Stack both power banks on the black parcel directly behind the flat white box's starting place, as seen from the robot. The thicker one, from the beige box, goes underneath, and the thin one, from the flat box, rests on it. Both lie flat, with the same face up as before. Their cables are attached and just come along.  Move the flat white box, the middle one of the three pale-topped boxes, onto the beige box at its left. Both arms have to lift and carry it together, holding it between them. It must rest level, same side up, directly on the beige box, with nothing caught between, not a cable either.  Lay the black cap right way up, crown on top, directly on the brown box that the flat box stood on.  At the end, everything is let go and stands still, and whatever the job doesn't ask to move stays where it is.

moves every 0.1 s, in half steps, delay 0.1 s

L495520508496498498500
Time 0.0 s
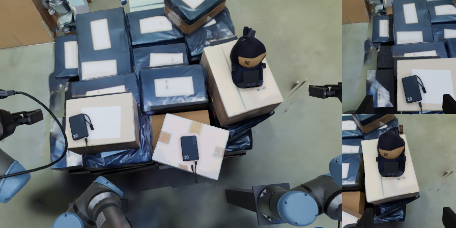C574 R614685327497588548600499509087 L385685306495588547600501509088

L487574525487494491500
L483650544473488485500
L492720553462484482500
L515762546453482485500
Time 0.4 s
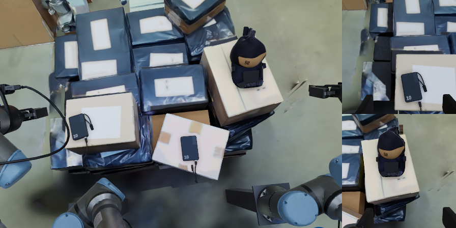C574 R614685327497588548600499509087 L382702311499593537599496514088

L542776525451482489500
L559754498452484497500
L558706480462488502500
L541632478476492503500
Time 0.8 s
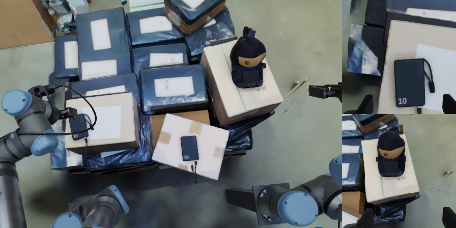C574 R614685327497588548600499509087 L390750315501600508596497527088

L520558486490496503500
L504514496
hold
hold
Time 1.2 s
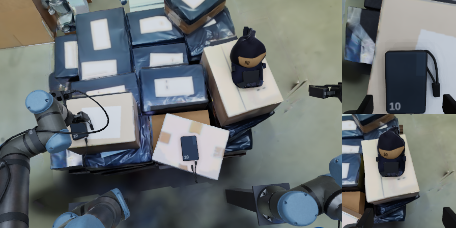C574 R614685327497588548600499509087 L393762313500600500596500529088

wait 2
L500512498
L500524498
L500534496
L500534498
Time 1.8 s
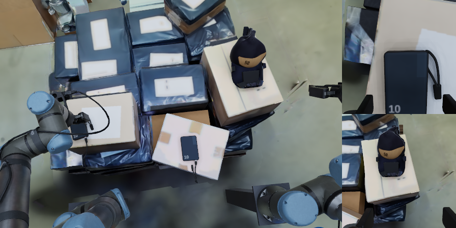C574 R614685327497588548600499509087 L393765312500600500596500529088

L500532496
L500522498
L500522498
L498526500
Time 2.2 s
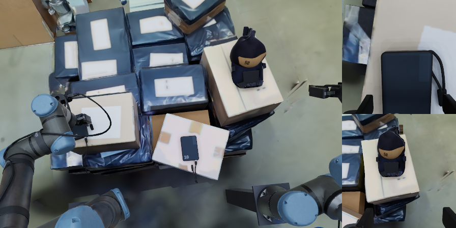C574 R614685327497588548600499509087 L394770312500600500596500529088

L498522498
L498514500
L500510500
L500510500500500500460
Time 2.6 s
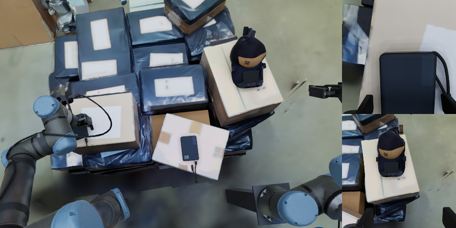C574 R614685327497588548600499509087 L393773312500600500596500529088

L500506498500500500460
L500502498500500500460
L500502500500500500460
L500502500500500498460
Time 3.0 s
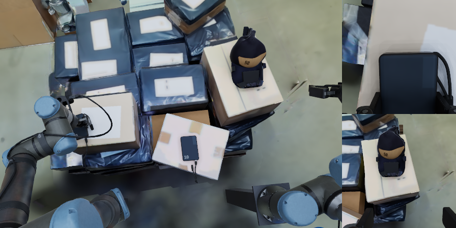C574 R614685327497588548600499509087 L393774312500600500596500529068

L500500500500500498460
L500486500
L500470498
L523442514
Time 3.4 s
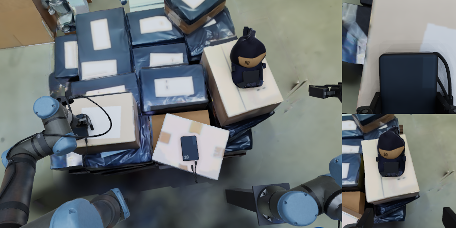C574 R614685327497588548600499509087 L394773312501600500596500529068

L545422531
L562412541
L560412541
L562412539
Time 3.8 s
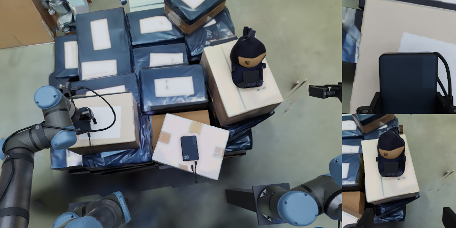C574 R614685327497588548600499509087 L401760317500600500596500529068

L562412541
L540444524
L517476512
hold
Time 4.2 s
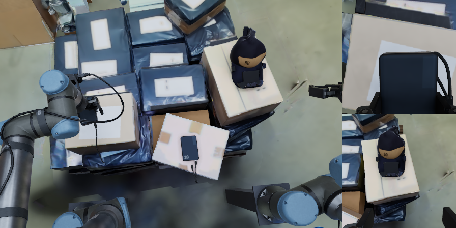C574 R614685327497588548600499509087 L411747322500600500596500529068

hold
hold
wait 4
L503500510500506500490
L515502534500518500490
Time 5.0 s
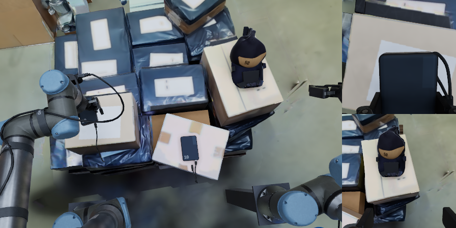C574 R614685327497588548600499509087 L411747323500600500596500529068

L533508568500536500490
L558518603500552500490
L583532631500568500490
L613548649500580500490
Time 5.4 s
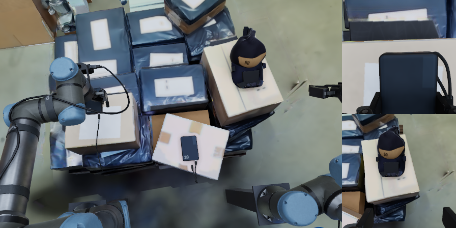C574 R614685327497588548600499509087 L418749336501600500600499505068

L642570656500590500490
L673592651500594502490
L697616637500598502490
L713632615500598500490
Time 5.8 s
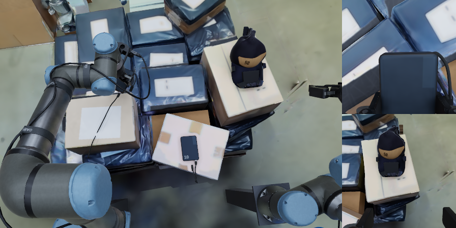C574 R614685327497588548600499509087 L445762365500600500586500450068

L718646587500594500490
L713648559500586500490
L696644533500576502490
L665626514500564502490
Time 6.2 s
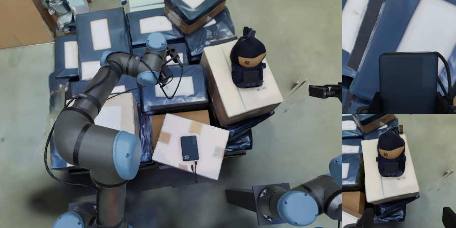C574 R614685327497588548600499509087 L485788380500600500544500410068

L627600499500550500490
L577564494500532500490
L533530495498514500490
L508510499
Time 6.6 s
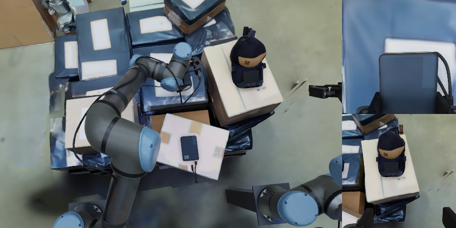C574 R614685327497588548600499509087 L506804381500600500516500401068

hold
hold
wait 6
L500512500
L500524500
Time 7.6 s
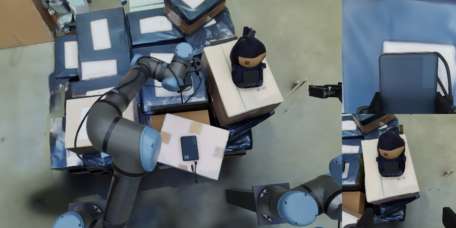C574 R614685327497588548600499509087 L507805381500600499516499401068

L500526500
L500522500
L500518500
L500516500
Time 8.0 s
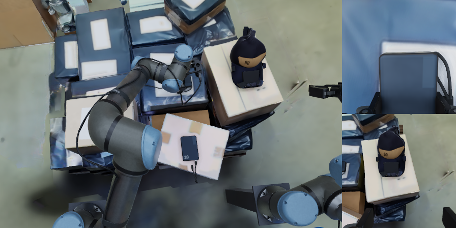C574 R614685327497588548600499509087 L507809381500600499516499401068

L500510500
L500504500502500500520
L500502500502500500520
L498502498500500500520
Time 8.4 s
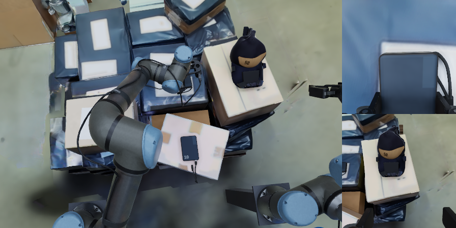C574 R614685327497588548600499509087 L507811381500600500516500401071

L500500500500500500513
L500474498
L500450500
L474418483
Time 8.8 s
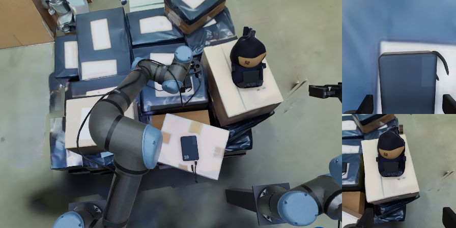C574 R614685327497588548600499509087 L507809381500600500516500401088

L449406468
L430396456
L430398458
L430400456
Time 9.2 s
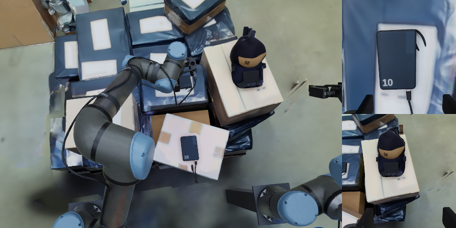C574 R614685327497588548600499509087 L498792375500600500516500401088

L428400456
L455436473
L481472490
hold
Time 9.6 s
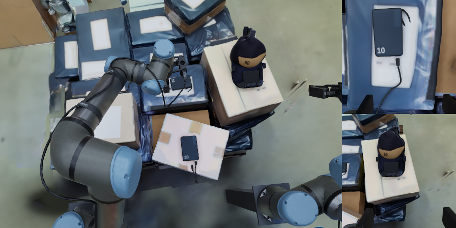C574 R614685327497588548600499509087 L487778369500600500516500401088

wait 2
L490494499
L462474496500504500500
L423444488500510500500
L384416476500516500500
L357398461500522500500
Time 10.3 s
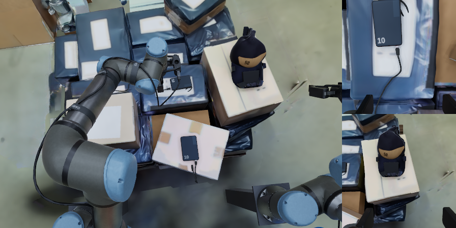C574 R614685327497588548600499509087 L479772367500600500512500401088

L339390443500524500500
L333390424500526498500
L335396406500526498500
L344408393500528500500
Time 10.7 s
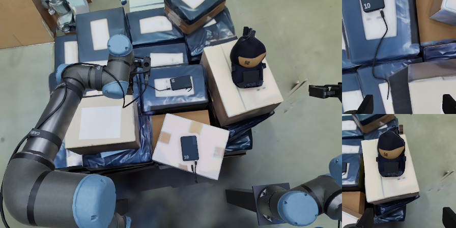C574 R614685327497588548600499509087 L449752356500600499496499400088

L362422383502528500500
L382438381502526500500
L403454389500522500500
L428468404500518500500
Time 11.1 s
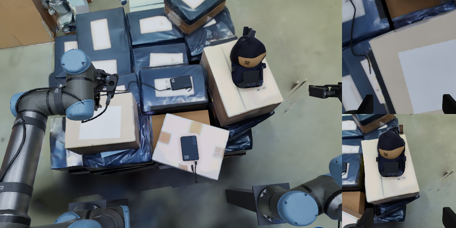C574 R614685327497588548600499509087 L425739335500600500479500402088

L450480424500514500500
L471488453500510500500
L488496481
L497500494
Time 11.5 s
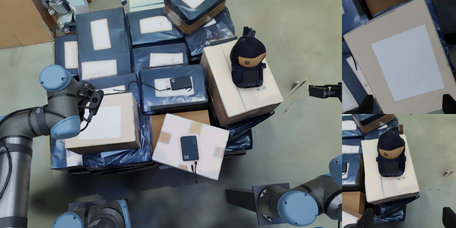C574 R614685327497588548600499509087 L416735323500600500471500404088

hold
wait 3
R487508507
R453532523494498503500
R401568542487496509500
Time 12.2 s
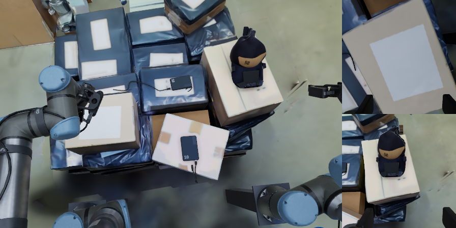C574 R613686328496588548600499509087 L416735322500600499470499405088

R348606550479496512500
R303636541475496511500
R271664518471496509500
R253686482467496505500
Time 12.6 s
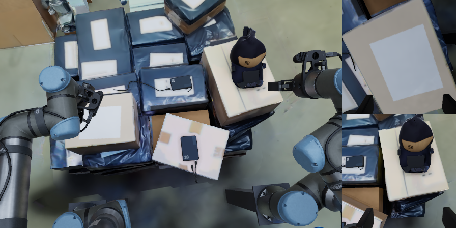C574 R584706336489593535599507511087 L416735322500600499470499405088

R342624475478498502500
R347630448478498498500
R338652416476500495500
R359634423478500496500
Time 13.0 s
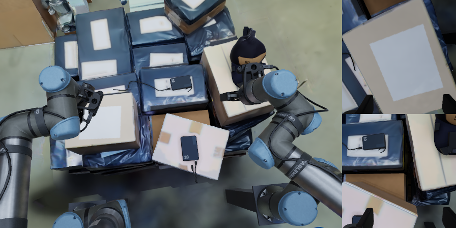C574 R550732330488597520599510511087 L416735322500600499470499405088

R385626409483500494500
R391636388483500490500
R378672346478500484500
R418640363484502484500
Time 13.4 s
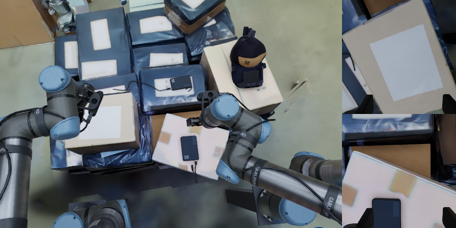C574 R525759310493599507599506510087 L416735322500600499470499405088

R449604392489500489500
R473564431493500493500
R491528471
R499508492
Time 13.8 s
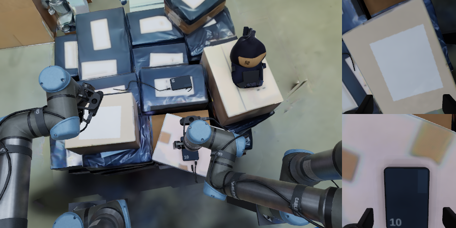C574 R516777292499600500600501510087 L416735322500600499470499405088

hold
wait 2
R502514500
R502526500
R504534500
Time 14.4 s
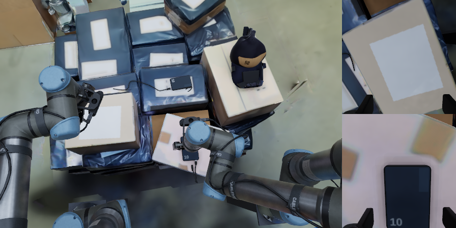C574 R516778292500600500600500509087 L416735322500600499470499405088

R504532500
R504532500
R502522500
R502522500
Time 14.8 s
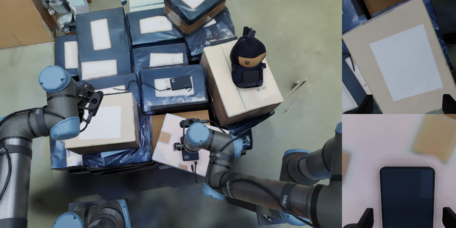C574 R517784292500600500600500510087 L416735322500600499470499405088

R500526500
R502528500
R500520500
R500510500500500500460
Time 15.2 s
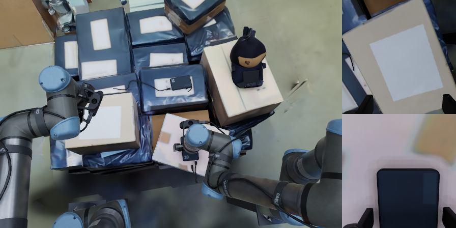C574 R517789292500600500600500510087 L416735322500600499470499405088

R500506500500500500460
R502502500500500500460
R502500500500500498460
R502500500500500498460
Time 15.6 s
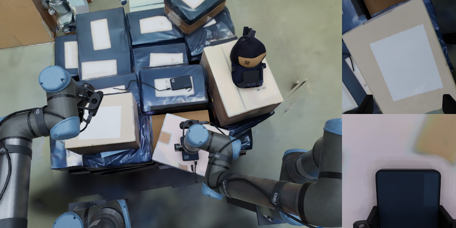C574 R517790292500600500600500510073 L416735322500600499470499405088

R500500500500500500460
R500486500
R500470500
R497440528500514500490
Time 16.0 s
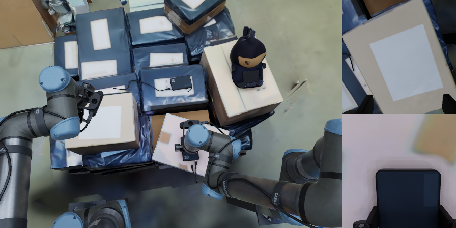C574 R517788292500600500600500510073 L416735322500600499470500405088

R492422555502530500490
R490410575502542500490
R492412574500542500490
R492412574500542500490
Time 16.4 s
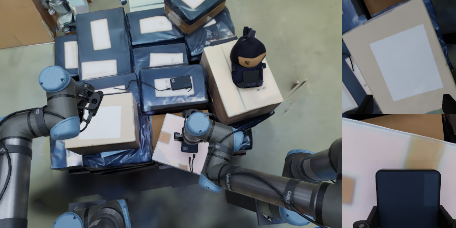C574 R516775301500600500600500491073 L416735322500600499470500405088

R492412574500542500490
R495442546500526500490
R498474520500510502490
hold
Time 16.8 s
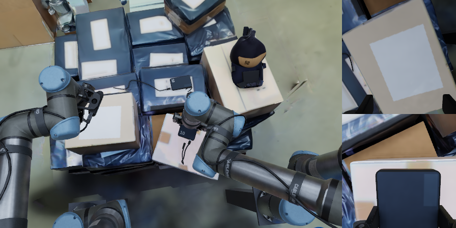C574 R515762312500600500595500470073 L416735322500600499470500405088

hold
hold
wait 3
R495502512500506500490
R482510538500520498490
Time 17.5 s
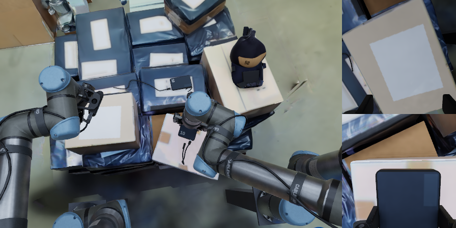C574 R515762312500600500595500470073 L416735322500600499470500405088

R464526579500538498490
R453544618500556500490
R454566652500568500490
R461586675500578500490
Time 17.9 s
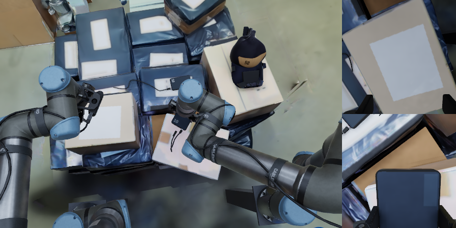C574 R508767328500600500584500446073 L416735322500600499470500405088

R474606686500580498490
R492618686500582500490
R510622674500576500490
R520616649500566500490
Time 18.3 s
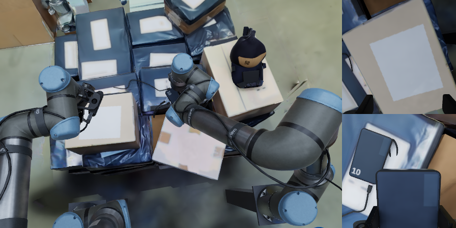C574 R504786361500600500547500412073 L416735322500600499470500405088

R524598615500550500490
R518564572500532500490
R511530531500514500490
R501510506
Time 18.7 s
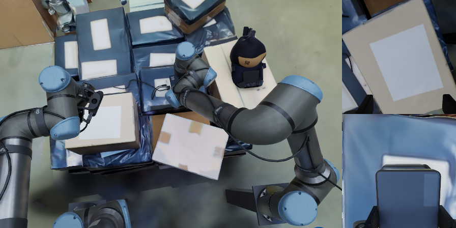C574 R508801381500600500519500402073 L416735322500600499470500405088

R500504500
R500504500
hold
hold
hold
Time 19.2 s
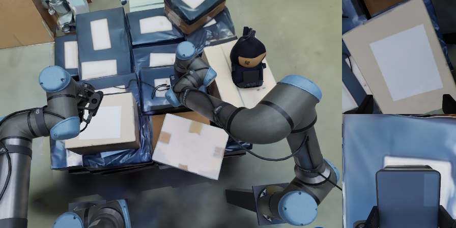C574 R508802381500600500519500402073 L416735322500600499470500405088

hold
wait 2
R500512500
R500524500
R500528500
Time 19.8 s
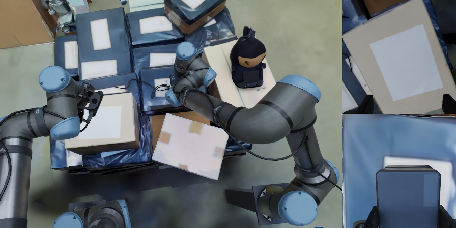C574 R508803381500600500519500402073 L416735322500600499470500405088

R502524498
R502520498
R502516498
R502512498
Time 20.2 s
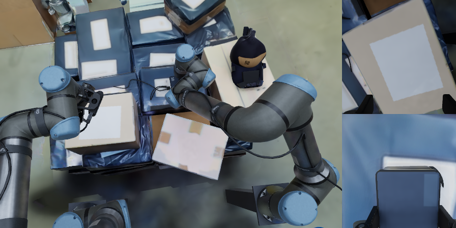C574 R508807381500600500519500402073 L416735322500600499470500405088

R502506498500500500515
R502504498500500500515
R502502496500500500515
R502502498500500500511
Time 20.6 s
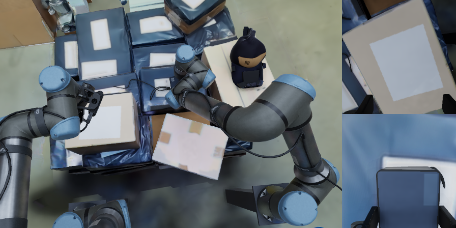C574 R508808381500600500519500402082 L416735322500600499470500405088

R502478498
R500450500
R513418473
R526404446
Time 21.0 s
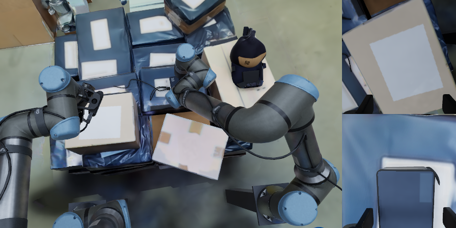C574 R509803381500600500519500402088 L416735322500600499470500405088

R536398425
R536398425
R536398425
R536398425
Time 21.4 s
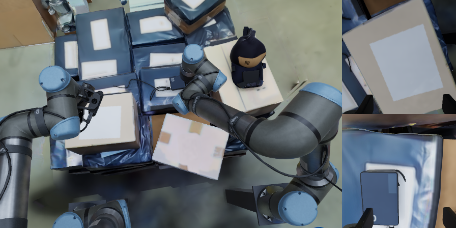C574 R515785368500600500519500402088 L416735322500600499470500405088

R521436454
R508474481
hold
hold
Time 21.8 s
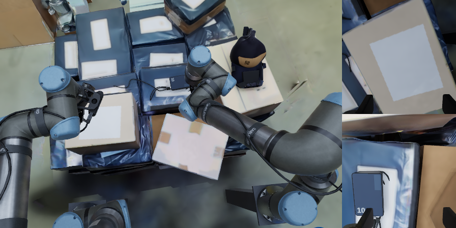C574 R519775361500600500519500402088 L416735322500600499470500405088

hold
R501498488500502498500
R502490460500506500500
R508480420500512500500
R518472383500516502500
R532472353500522500500
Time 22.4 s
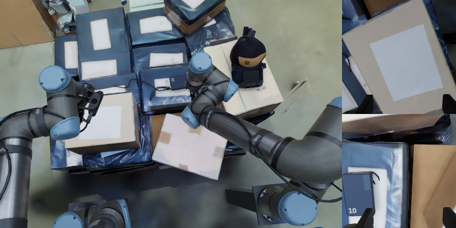C574 R520774351500600500514500401088 L416735322500600499470500405088

R550478334500524502500
R567488324502528502500
R585500322502528502500
R597514329502530502500
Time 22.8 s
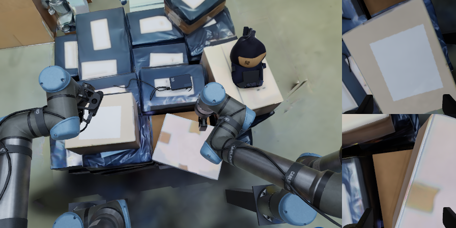C574 R530771321500600500498500400088 L416735322500600499470500405088

R607530346500528504500
R608542369500526504500
R604548390500524502500
R589546415500520502500
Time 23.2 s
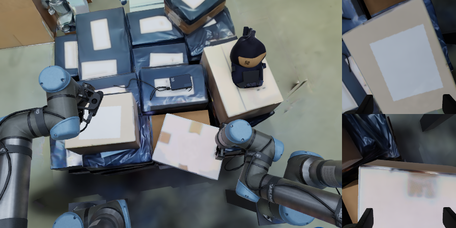C574 R549777293498600501480500402088 L416735322500600499470500405088

R569540441500516502500
R542526466500510502500
R518512486
R504502496
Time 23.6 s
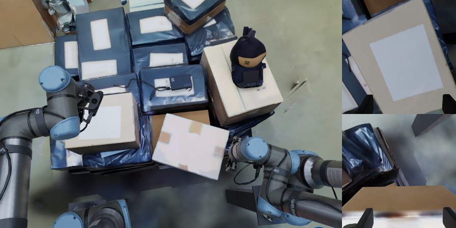C574 R561783283497600501471500404088 L416735322500600499470500405088

hold
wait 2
L516510504
L561538511502500496500
L623578513501500494500
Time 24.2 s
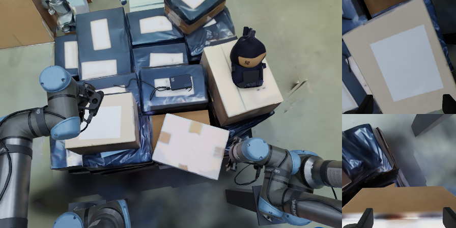C574 R561783283497600501470500404088 L417736322500600500470500404088

L679612501499500492500
L710632476497500492500
L719636447497500490500
L701624425495500489500
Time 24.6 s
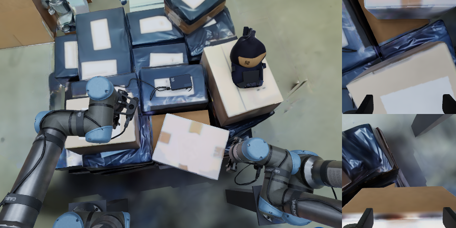C574 R561783283497600501470500404088 L450756321505600500471501404088

L659600420495500493500
L601566440
L543530470
L511508493
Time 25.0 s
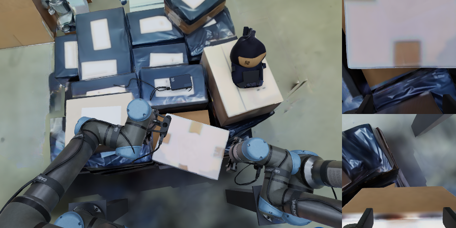C574 R561783283497600501470500404088 L476772309509600497471500404088

hold
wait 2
R500504500 L502514498
R498506502 L502526498
R498510502 L504534496
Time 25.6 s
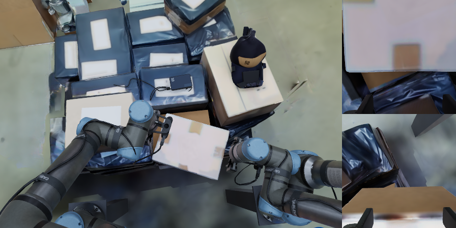C574 R561784283497600501470500404088 L477774309509600497471500404088

R498510502 L504532496
R498510502 L504532496
R498510502 L502532498
R498510502 L504532496
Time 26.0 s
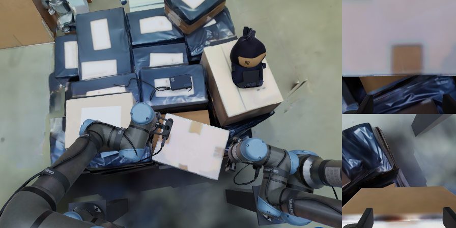C574 R561785283497600501471500404088 L477780308509600497471500404088

R500510502 L504532496
R500510502 L504534496
R500510502 L502532498
R498518502 L502532498
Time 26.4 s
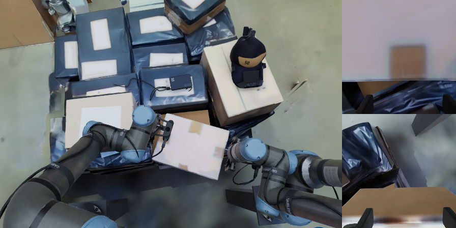C574 R560787283497600501471500404088 L478786308509600497471500404088

R498526502 L502530498
R500530500 L502530498
R502526500 L502528498
R500524500 L502526498
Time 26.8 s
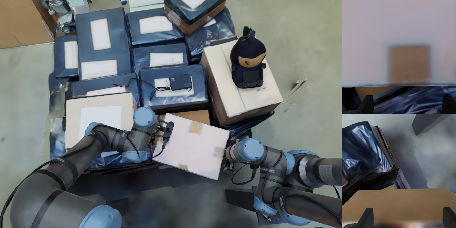C574 R560791283497600501471500404088 L478791308509600497471500404088

R500522500 L502522498
R500520500 L500520498
R500516500 L500518498
R500516500 L500516498
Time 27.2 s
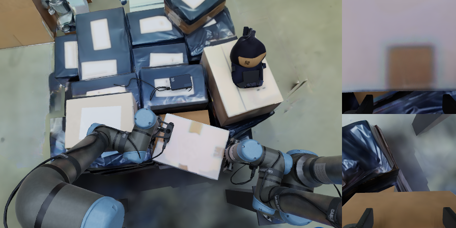C574 R560795283497600501470500404088 L478795308509600497471500404088

R500514500 L502514498
R500512500 L502514498
R500510500 L500514498
R500510500 L500512498
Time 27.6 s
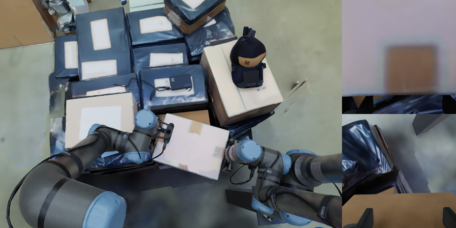C574 R560798283497600501470500404088 L478798308509600497471500404088

R500510500 L500510498
R498508500 L500508500
R496506502 L502506498
R496502502 L506502497
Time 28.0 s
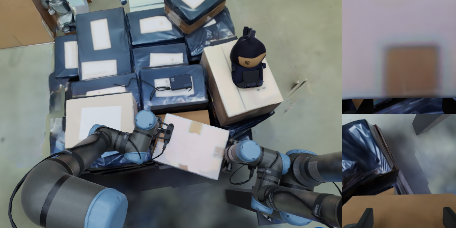C574 R560799283497600501470500404088 L478799308509600497471500404088

R494500503 L506502497
R494498503 L506500499
R492500503 L506500499
R494500503 L508500499
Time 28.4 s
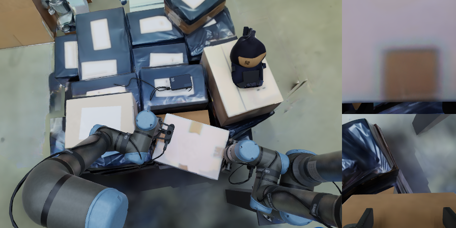C574 R559799283497600501471500404088 L479799308509600497471500404088

R492500503 L506500499
R492498503 L506500499
R494500501 L506500499
R494500501 L508500497
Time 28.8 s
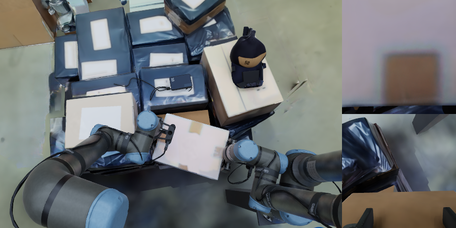C574 R558799284497600501470500404088 L480799307509600497471500404088

R494500501 L508500499
R492500503 L508500497
R492500503 L506502497
R494498503 L506502499
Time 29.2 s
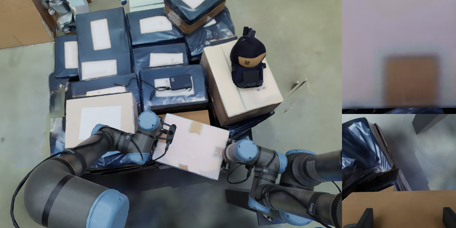C574 R558800284498600501470500404088 L480799307509600497471500404088

R494498503 L504502498
R494498501 L504500498
R494498501 L504500498
R494498501 L504500498
R496498502 L504500498
R496498502 L504500498
R496498502 L504500498
R494496503 L506498497
R492494503 L508496497
R492472503 L508476497
R490452503 L506456497
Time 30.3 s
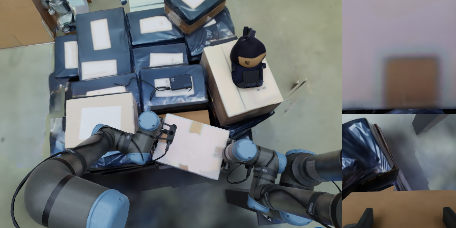C574 R558799284498600500470500404088 L481799307508600497471500404088

R487422505 L504424500
R487408505 L504408502
R482394518502492504500 L494396501500494498500
R479394532502486504500 L484398496500488498500
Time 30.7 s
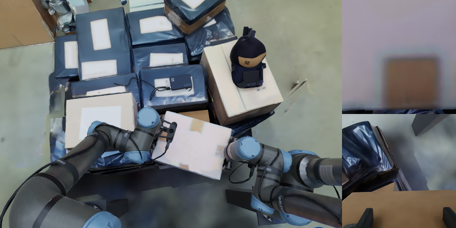C574 R558786284499600500471500404088 L480786307508600497471499404088

R471396549502480504500 L473400493500480498500
R466398553500478502500 L471402493500478498500
R462400558500478502500 L469402493500476498500
R462398558500478502500 L469402493502478498500
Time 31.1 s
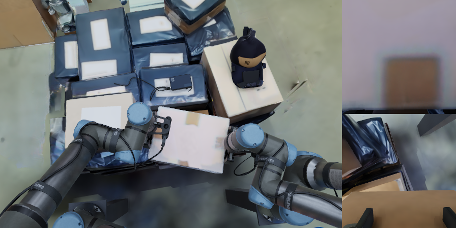C574 R554768292499600500483500401088 L475768306509600498483499401088

R462400558502478504500 L470402495502478498500
R460400558502476504500 L470402495502478498500
R454404551502480504500 L468404497500480498500
R447404547500482502500 L462406498500484498500
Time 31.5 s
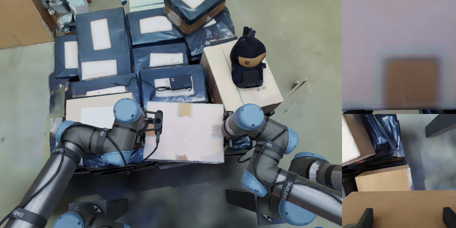C574 R548751302498600500497500400088 L468750304509600499497500400088

R438412532500490502500 L453414505500492498500
R431418521 L449420511
R441438508 L457438511
R453452507 L469452509
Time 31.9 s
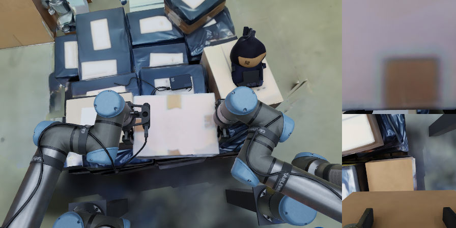C574 R539736308499600500503500400088 L458735305509600500503499400088

R472474503 L488476503
R482486502 L498488502
R490496499 L506498501
R490496501 L508498501
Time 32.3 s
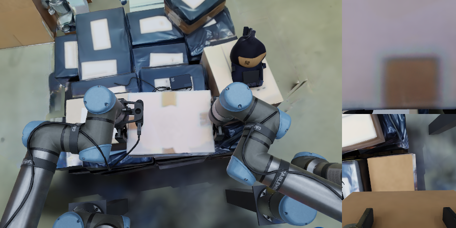C574 R535732309499600500503500400088 L454731306509600500503499400088

R490494501 L508498501
R492494501 L508498501
R492494501 L508498501
R492494501 L508498501
R480496502 L496500502
R469498505 L483502504500498496500
R459500508 L473504505
R459500508 L473504505
R461502508 L474504503
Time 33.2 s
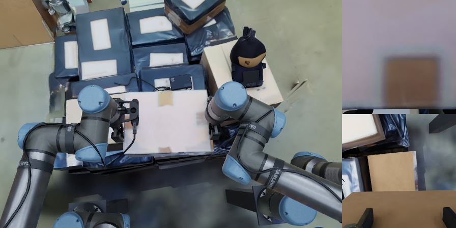C574 R531732309499600500503500400088 L451732307510600500504499400088

R461502508 L474504503
R461502508500498504500 L473504505
R469500507 L481504504
R469500507 L481504504
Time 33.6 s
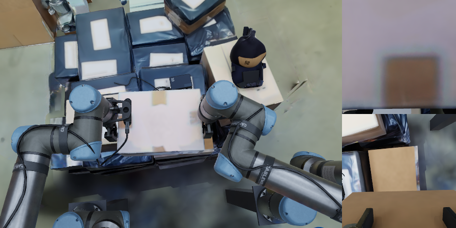C574 R525733311498600500504500400088 L445733307510600500504499400088

R465500506 L479504504502498500500
R459500508 L473504505
R461500508502498502500 L473504505
R461500508 L473504505
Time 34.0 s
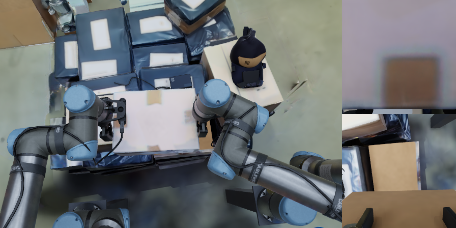C574 R521734312498600499504499400088 L440734308509600500505500400088

R461502508 L474504503
R459502508 L474504503
R467500507 L479504504
R467500507 L479504504
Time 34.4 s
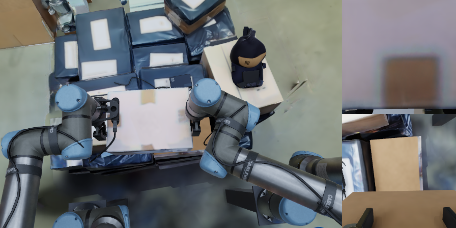C574 R515735313498600500505500400088 L435735309509600500505500400088

R465500506500498502500 L479504504500498498500
R461502508 L474506503
R461500508 L476506503
R461502506 L473506505
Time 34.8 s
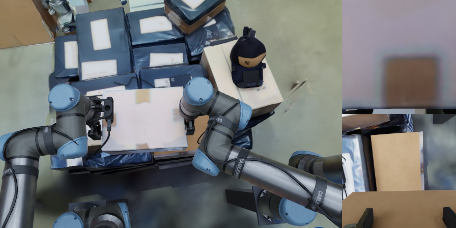C574 R510736314498600500505500400088 L430736309510600500506500400088

R461502506 L473504505
R461502508500498502500 L473504505
R467500507 L481504504
R467500507 L479506504
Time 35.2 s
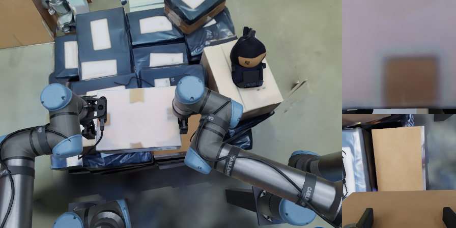C574 R504737315498600500506500400088 L424736310510600500506500400088

R465500504 L477506504500498498500
R461502506 L474506503
R461502506500498502500 L473506505
R461502508 L473506505
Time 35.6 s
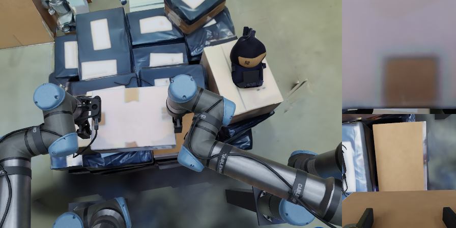C574 R499738316498600499506500400088 L419737311510600500507500400088

R461502508 L473506505
R461502506 L473506505
R467500505 L481506504
R467500505502498502500 L481506504500498500500
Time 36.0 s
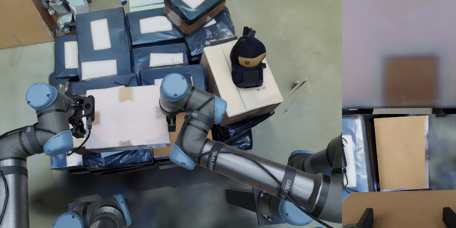C574 R494739318499600499507499400088 L414738312510600501507500400088

R467502507 L479506504
R459502506 L474506503
R459502508 L472506503
R459502506500498504500 L474506503
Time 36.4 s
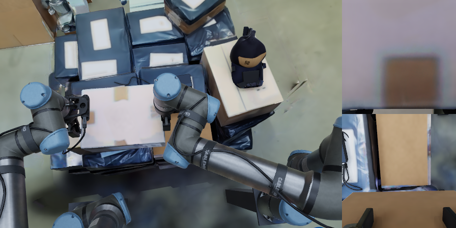C574 R489740319499600500508500400088 L409739312509600501508500400088

R461502508 L473508505
R461502506 L473508505
R467500505 L479506504
R467500505 L481504504500498498500
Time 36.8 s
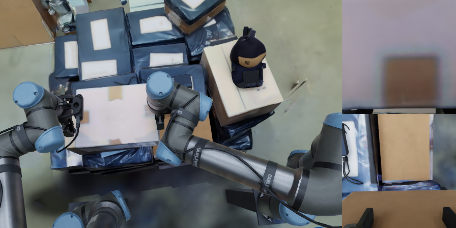C574 R483741320498600500508500400088 L403740313509600500508500400088

R465500506 L479506504
R461502508500498502500 L473506505
R461504506 L473506505
R461504506 L473504507
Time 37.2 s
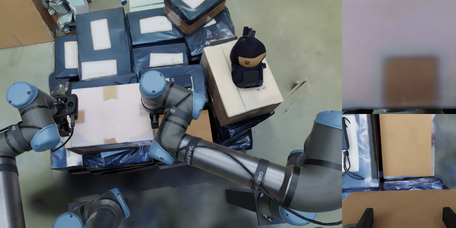C574 R478742321498600500509500400087 L398741313510600500509500400088

R461502506 L473504507
R461502506 L473504507500498500500
R469502505500498502500 L481504504
R467502505 L479504504
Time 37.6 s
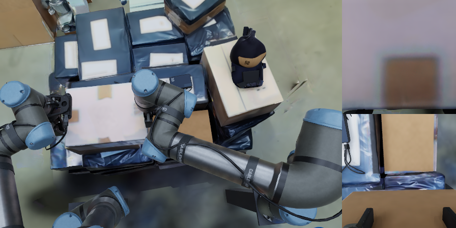C574 R473743323498600500509500400087 L393742314510600500510499400088

R465500504 L477506504
R459502506 L471506507
R461502504 L473506507
R461502506500498502500 L473504505
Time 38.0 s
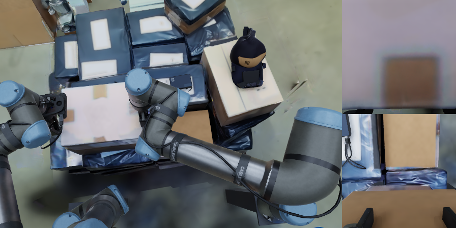C574 R468744324498600499510500400087 L388743315509600500510499401088

R461502506 L473506505502498498500
R459504506 L473506505
R470502503 L481504506
R472506501 L483508504
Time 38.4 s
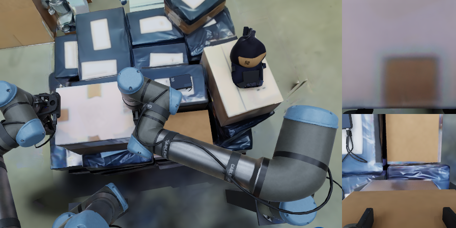C574 R462745325498600499511500401087 L382744316510600501511500401088

R470510503 L481512506
R465514504 L477516506
R470516503 L481520506
R476518501 L487524505
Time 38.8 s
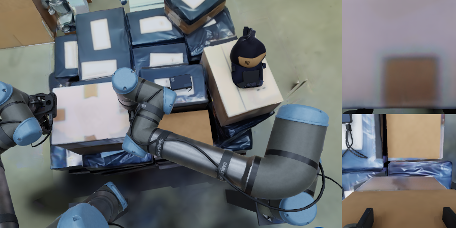C574 R458747326498600499511500401087 L378746317510600501511500401088

R484518500 L496522504
R488514501 L500518500
R494510499 L500510500
R498508498 L498508500
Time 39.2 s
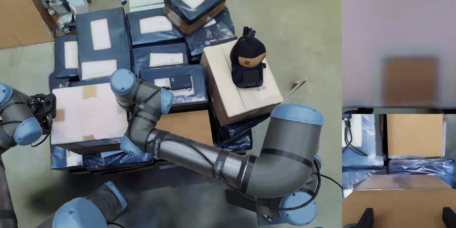C574 R456750326497600499511500401088 L376750317510600501511500401088

R508504499 L490502499
R518500500 L482500498
R524480503 L476480497
R525458507 L476462497
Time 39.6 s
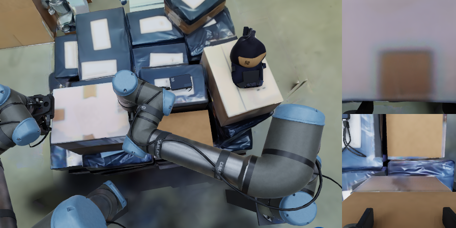C574 R458750326497600499511500401088 L374750317510599501511500401088

R524434505 L478436498
R518422504 L480424498
R518404504 L480406500
R519396506 L478398500
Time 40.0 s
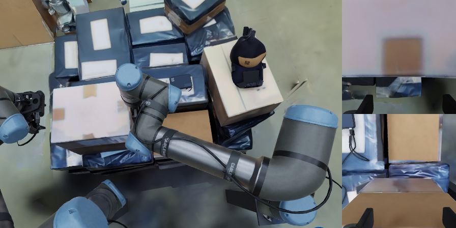C574 R462739326497600499511500401088 L370739316510599501511500401088

R514428505502452500500 L486432499
R504468504504406500500 L494472499
R500498502504372500500
R500500502504374500500
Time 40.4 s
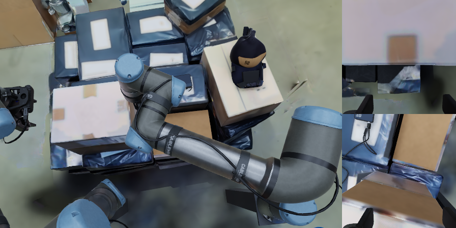C574 R464728327498600500547501412088 L368728316510599501511500401088

R500494502502422500500
R498488502500468500500
R498486502
R500488504
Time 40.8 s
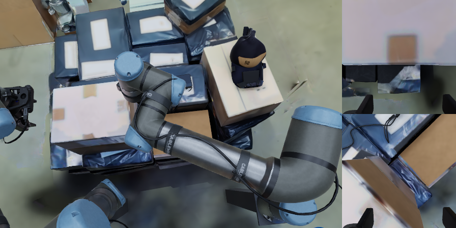C574 R464727326498600500580502441088 L368728316510599501511500401088

R500490504
R500490504
R500492502
R500492502
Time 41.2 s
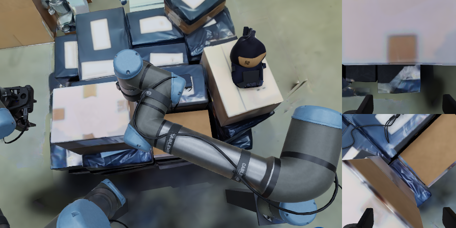C574 R464725327498600499581501441088 L368728316510599501511500401088

R500490502
R500490502
R500490502
R500492502
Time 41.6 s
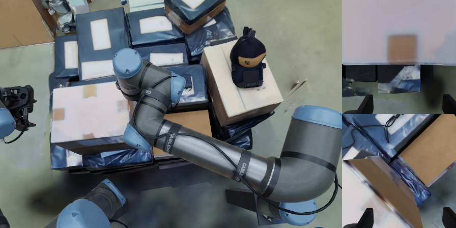C574 R464724327498600499581501441088 L368728316510599501511500401088

R500490502
R500492502
R500490502
R500490502
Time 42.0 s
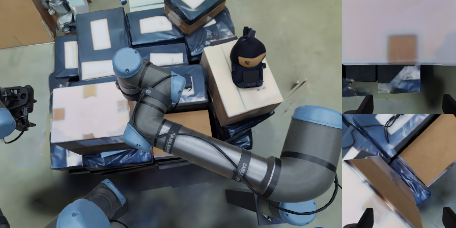C574 R464723327498600499581501441088 L368728316510599501511500401088

R500490502
R500490502
R500490502
R500490502
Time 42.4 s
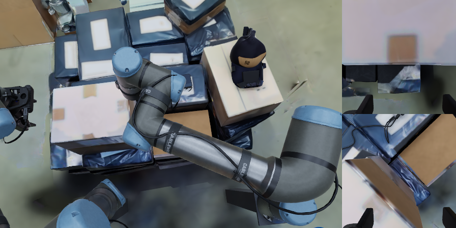C574 R464722327498600499581501441088 L368728316510599501511500401088

R498490502
R500492502
R500494502
hold
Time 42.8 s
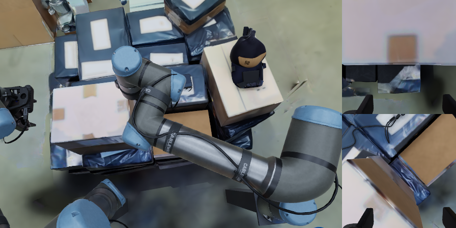C574 R464721327498600499581501441088 L368728316510599501511500401088

hold
R501502506
R508512521502498504500
R517528544506494505500
R529546565507490507500
R543558585511486507500
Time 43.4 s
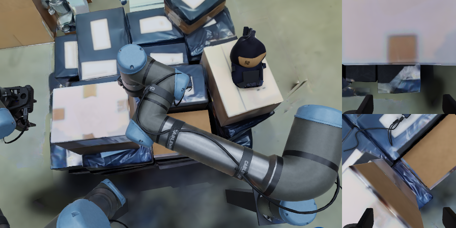C574 R466724332496600501582504443088 L368728316510599501511500401088

R558572599511482507500
R577582611515480508500
R592588618517478508500
R614598621521478506500
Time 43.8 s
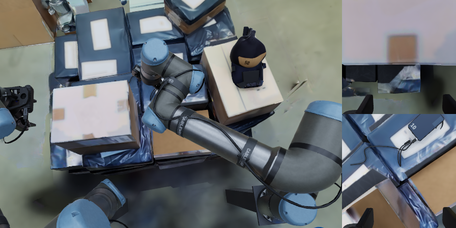C574 R477737350490599509587513453088 L368728316510599501511500401088

R632594619524476505500
R651596611526476503500
R666590600528474501500
R682586588528474497500
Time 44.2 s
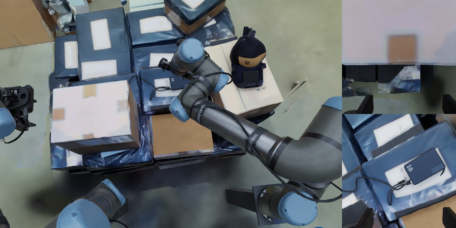C574 R502755371485596522593522470088 L368728316510599501511500401088

R692578571529476493500
R698572553529478491500
R698564533529478489500
R696554515530480485500
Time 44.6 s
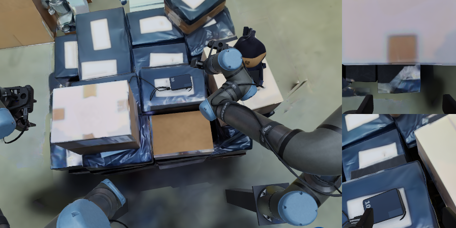C574 R537770384484591537597522489088 L368728316510599501511500401088

R687544498528482483500
R674534486524484482500
R659524477522486484500
R640518471518488484500
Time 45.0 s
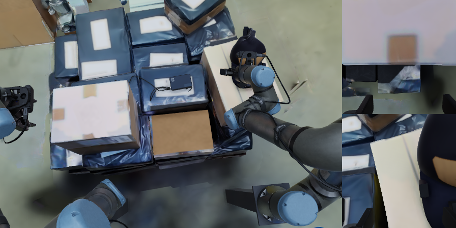C574 R571778383488585550599512504087 L368728316510599501511500401088

R620512468516490484500
R595508472512492485500
R571504475509496489500
R542502484507498495500
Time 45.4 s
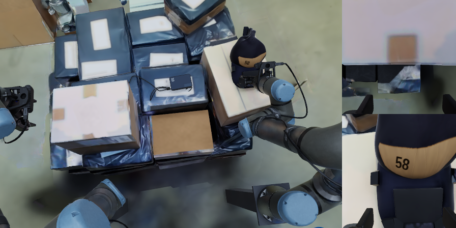C574 R592780378493581558599502510087 L368728316510599501511500401088

R519500492
R504500498
hold
hold
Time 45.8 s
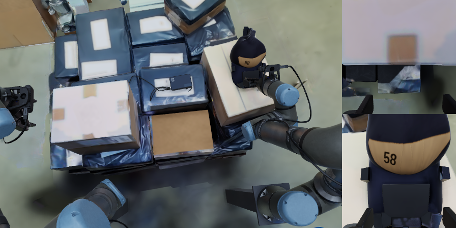C574 R596780376493580560599500511087 L368728316510599501511500401088

hold
R499512506
R499522514
R498526520
R498526522
R498526520
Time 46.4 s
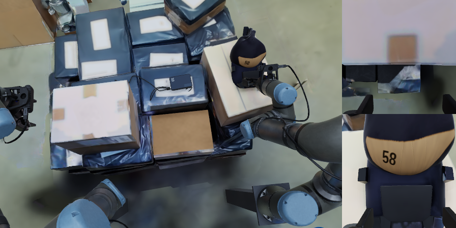C574 R596783379493580559599500511087 L368728316510599501511500401088

R498526520
R500524518
R500522520
R498524518
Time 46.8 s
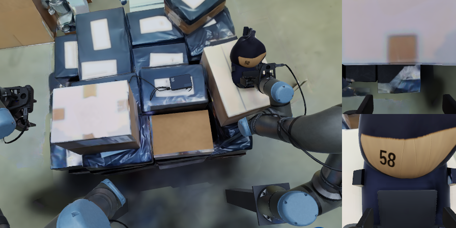C574 R595788382493580559599500511087 L368728316510599501511500401088

R498520516
R499518514
R501512512
R499510508
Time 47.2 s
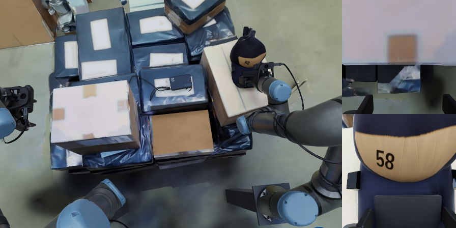C574 R595791385493580559599500511087 L368728316510599501511500401088

R500506504500502500460
R500504502500502500460
R500502502500502500460
R500502502500500500460
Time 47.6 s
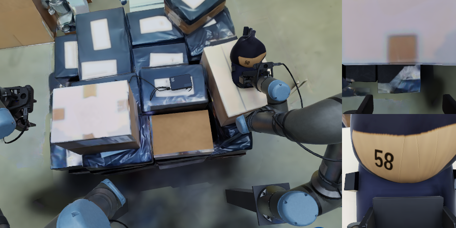C574 R595792386494580559599500510082 L368728316510599501511500401088

R500500502500500500460
R500500502500500500460
R500492500
R500484500
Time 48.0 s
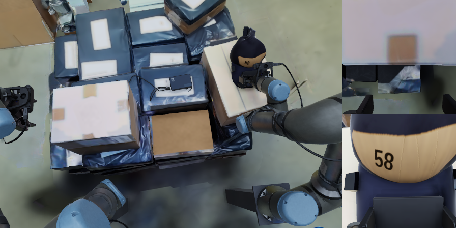C574 R595792386494580559599500510082 L368728316510599501511500401088

R500454498516500502490
R500428498532500503490
R498410496544500505490
R498410496544500505490
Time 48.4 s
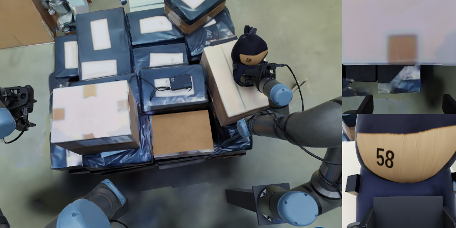C574 R595784385493572569599500510082 L368728316510599501511500401088

R498412496544500505490
R500414496544500505490
R501416494542500504490
R501414494542500504490
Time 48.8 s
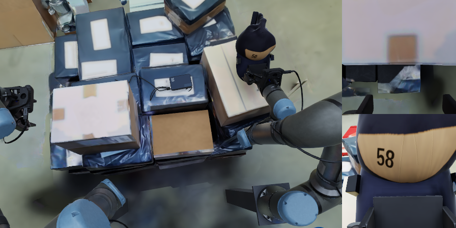C574 R595767385491550586600500510082 L368728316510599501511500401088

R498446496526500503490
R498478498512500501490
hold
hold
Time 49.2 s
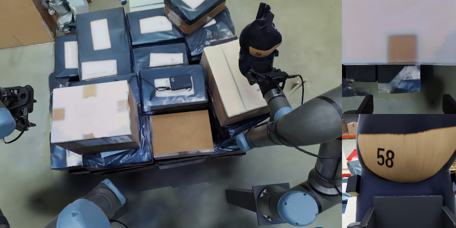C574 R595759384491536593600500510082 L368728316510599501511500401088

hold
hold
R477500488500492500490
R415504453500470500490
R336504398498442500490
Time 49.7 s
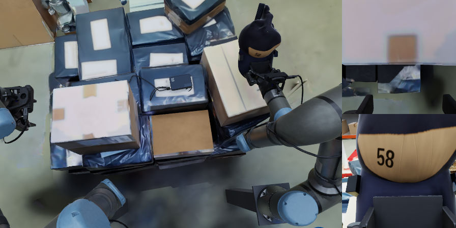C574 R592759383488536592599500513082 L368728316510599501511500401088

R282500336498418500490
R269490284500404500490
R357488350502436500490
R378480338502436502490
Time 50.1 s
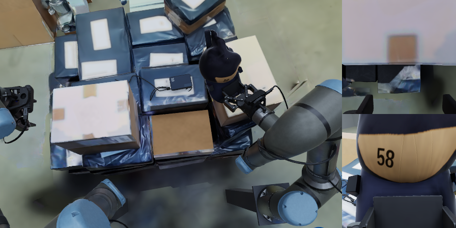C574 R556759353445537575581500559082 L368728316510599501511500401088

R394474320504434502490
R384468281504422504490
R439476357504450502490
R477490435500478502490
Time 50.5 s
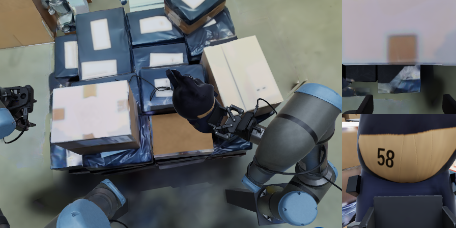C574 R537754321419535547550500587082 L368728316510599501511500401088

R496496483
hold
hold
hold
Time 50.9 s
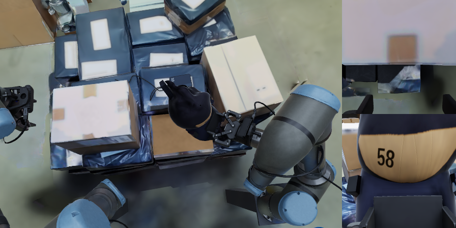C574 R535754315416534542545500589082 L368728316510599501511500401088

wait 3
R498508502500498496490
R494528503501494490490
R491556505500486480490
R491582505499480474490
R493600505497474470490
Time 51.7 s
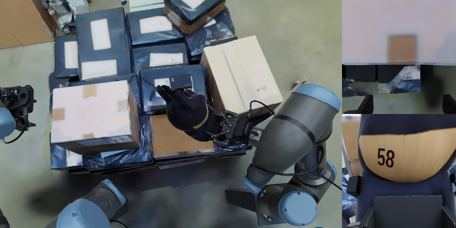C574 R534760316417541537539497592082 L368728316510599501511500401088

R496606502495470469490
R500606500493468471490
R504598496491468475490
R509584495490470481490
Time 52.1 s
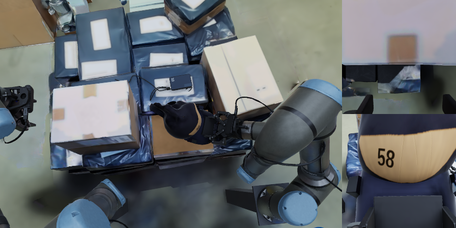C574 R533780316421558519520494598082 L368728316510599501511500401088

R509566493489474487490
R509548495491480493490
R504530496494488497490
R504512500
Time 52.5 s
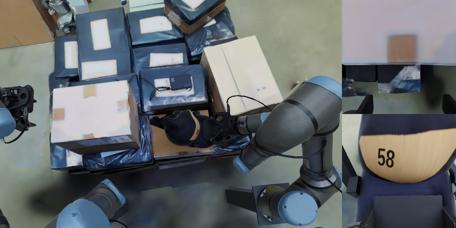C574 R535791314424565503504500600082 L368728316510599501511500401088

hold
hold
hold
hold
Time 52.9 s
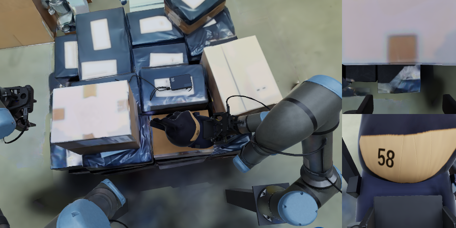C574 R535792314424565502503500600082 L368728316510599501511500401088

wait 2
R500512500
R500524500
R500534500
R500534500
R500536498
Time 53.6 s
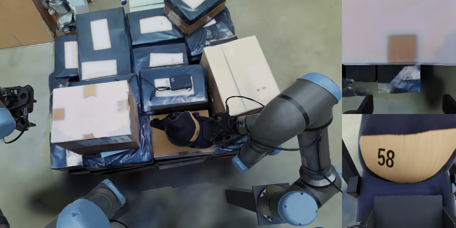C574 R535796315424565502503500600082 L368728316510599501511500401088

R500536498
R500524498
R500524500
R500526498
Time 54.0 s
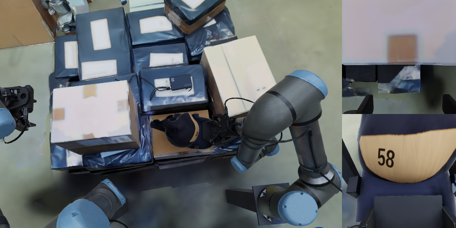C574 R535801315424565502503500600082 L368728316510599501511500401088

R500536498
R500534498
R500536498
R500534498
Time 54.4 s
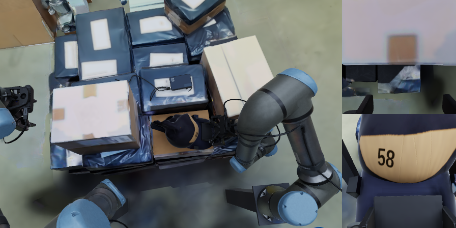C574 R535807315424565502503500600082 L368728316510599501511500401088

R500524498
R500520500
R500520498
R500520498
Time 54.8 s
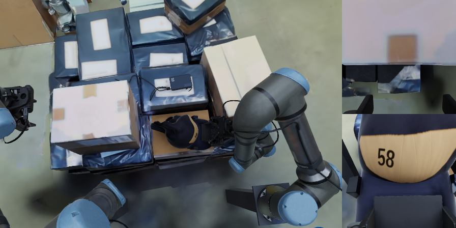C574 R535811315424565502503500600082 L368728316510599501511500401088

R500514498
R500508498500500498514
R500506498500500498506
R500506498500500498507
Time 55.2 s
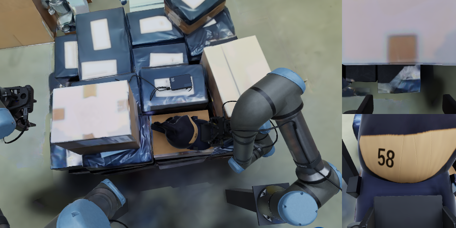C574 R535813315424565502503500600083 L368728316510599501511500401088

hold
R512486497
R524468499
R546434499
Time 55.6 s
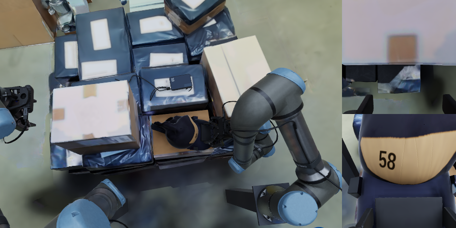C574 R536812314424565502503500600088 L368728316510599501511500401088

R559414498
R569398497
R569398497
R544436501
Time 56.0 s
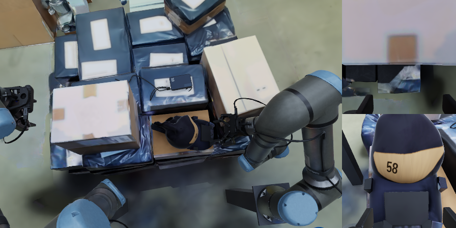C574 R546796314425566502503500600088 L368728316510599501511500401088

R518474500
hold
hold
hold
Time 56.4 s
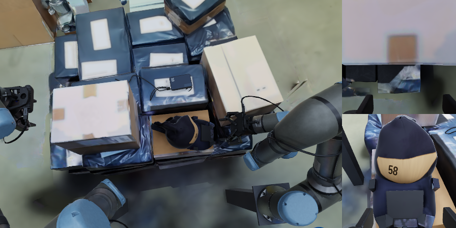C574 R550790314424565503503499600088 L368728316510599501511500401088

hold
hold
hold
hold
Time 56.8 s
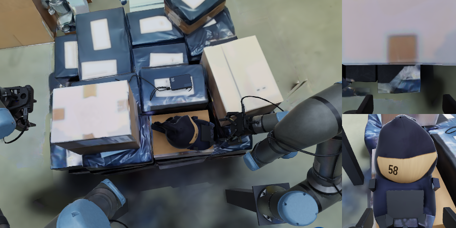C574 R550791314424565502503500600088 L368728316510599501511500401088

hold
hold
hold
hold
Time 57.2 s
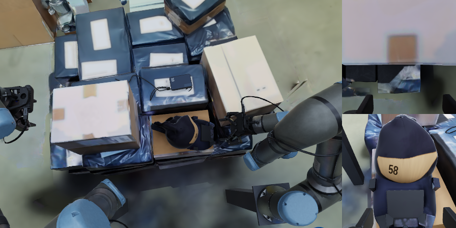C574 R550791314424566502503500600088 L368728316510599501511500401088

hold
hold
hold
hold
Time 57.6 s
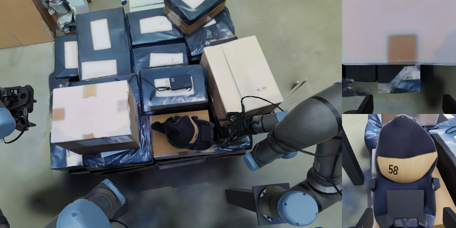C574 R550791314424566502503500600088 L368728316510599501511500401088

done
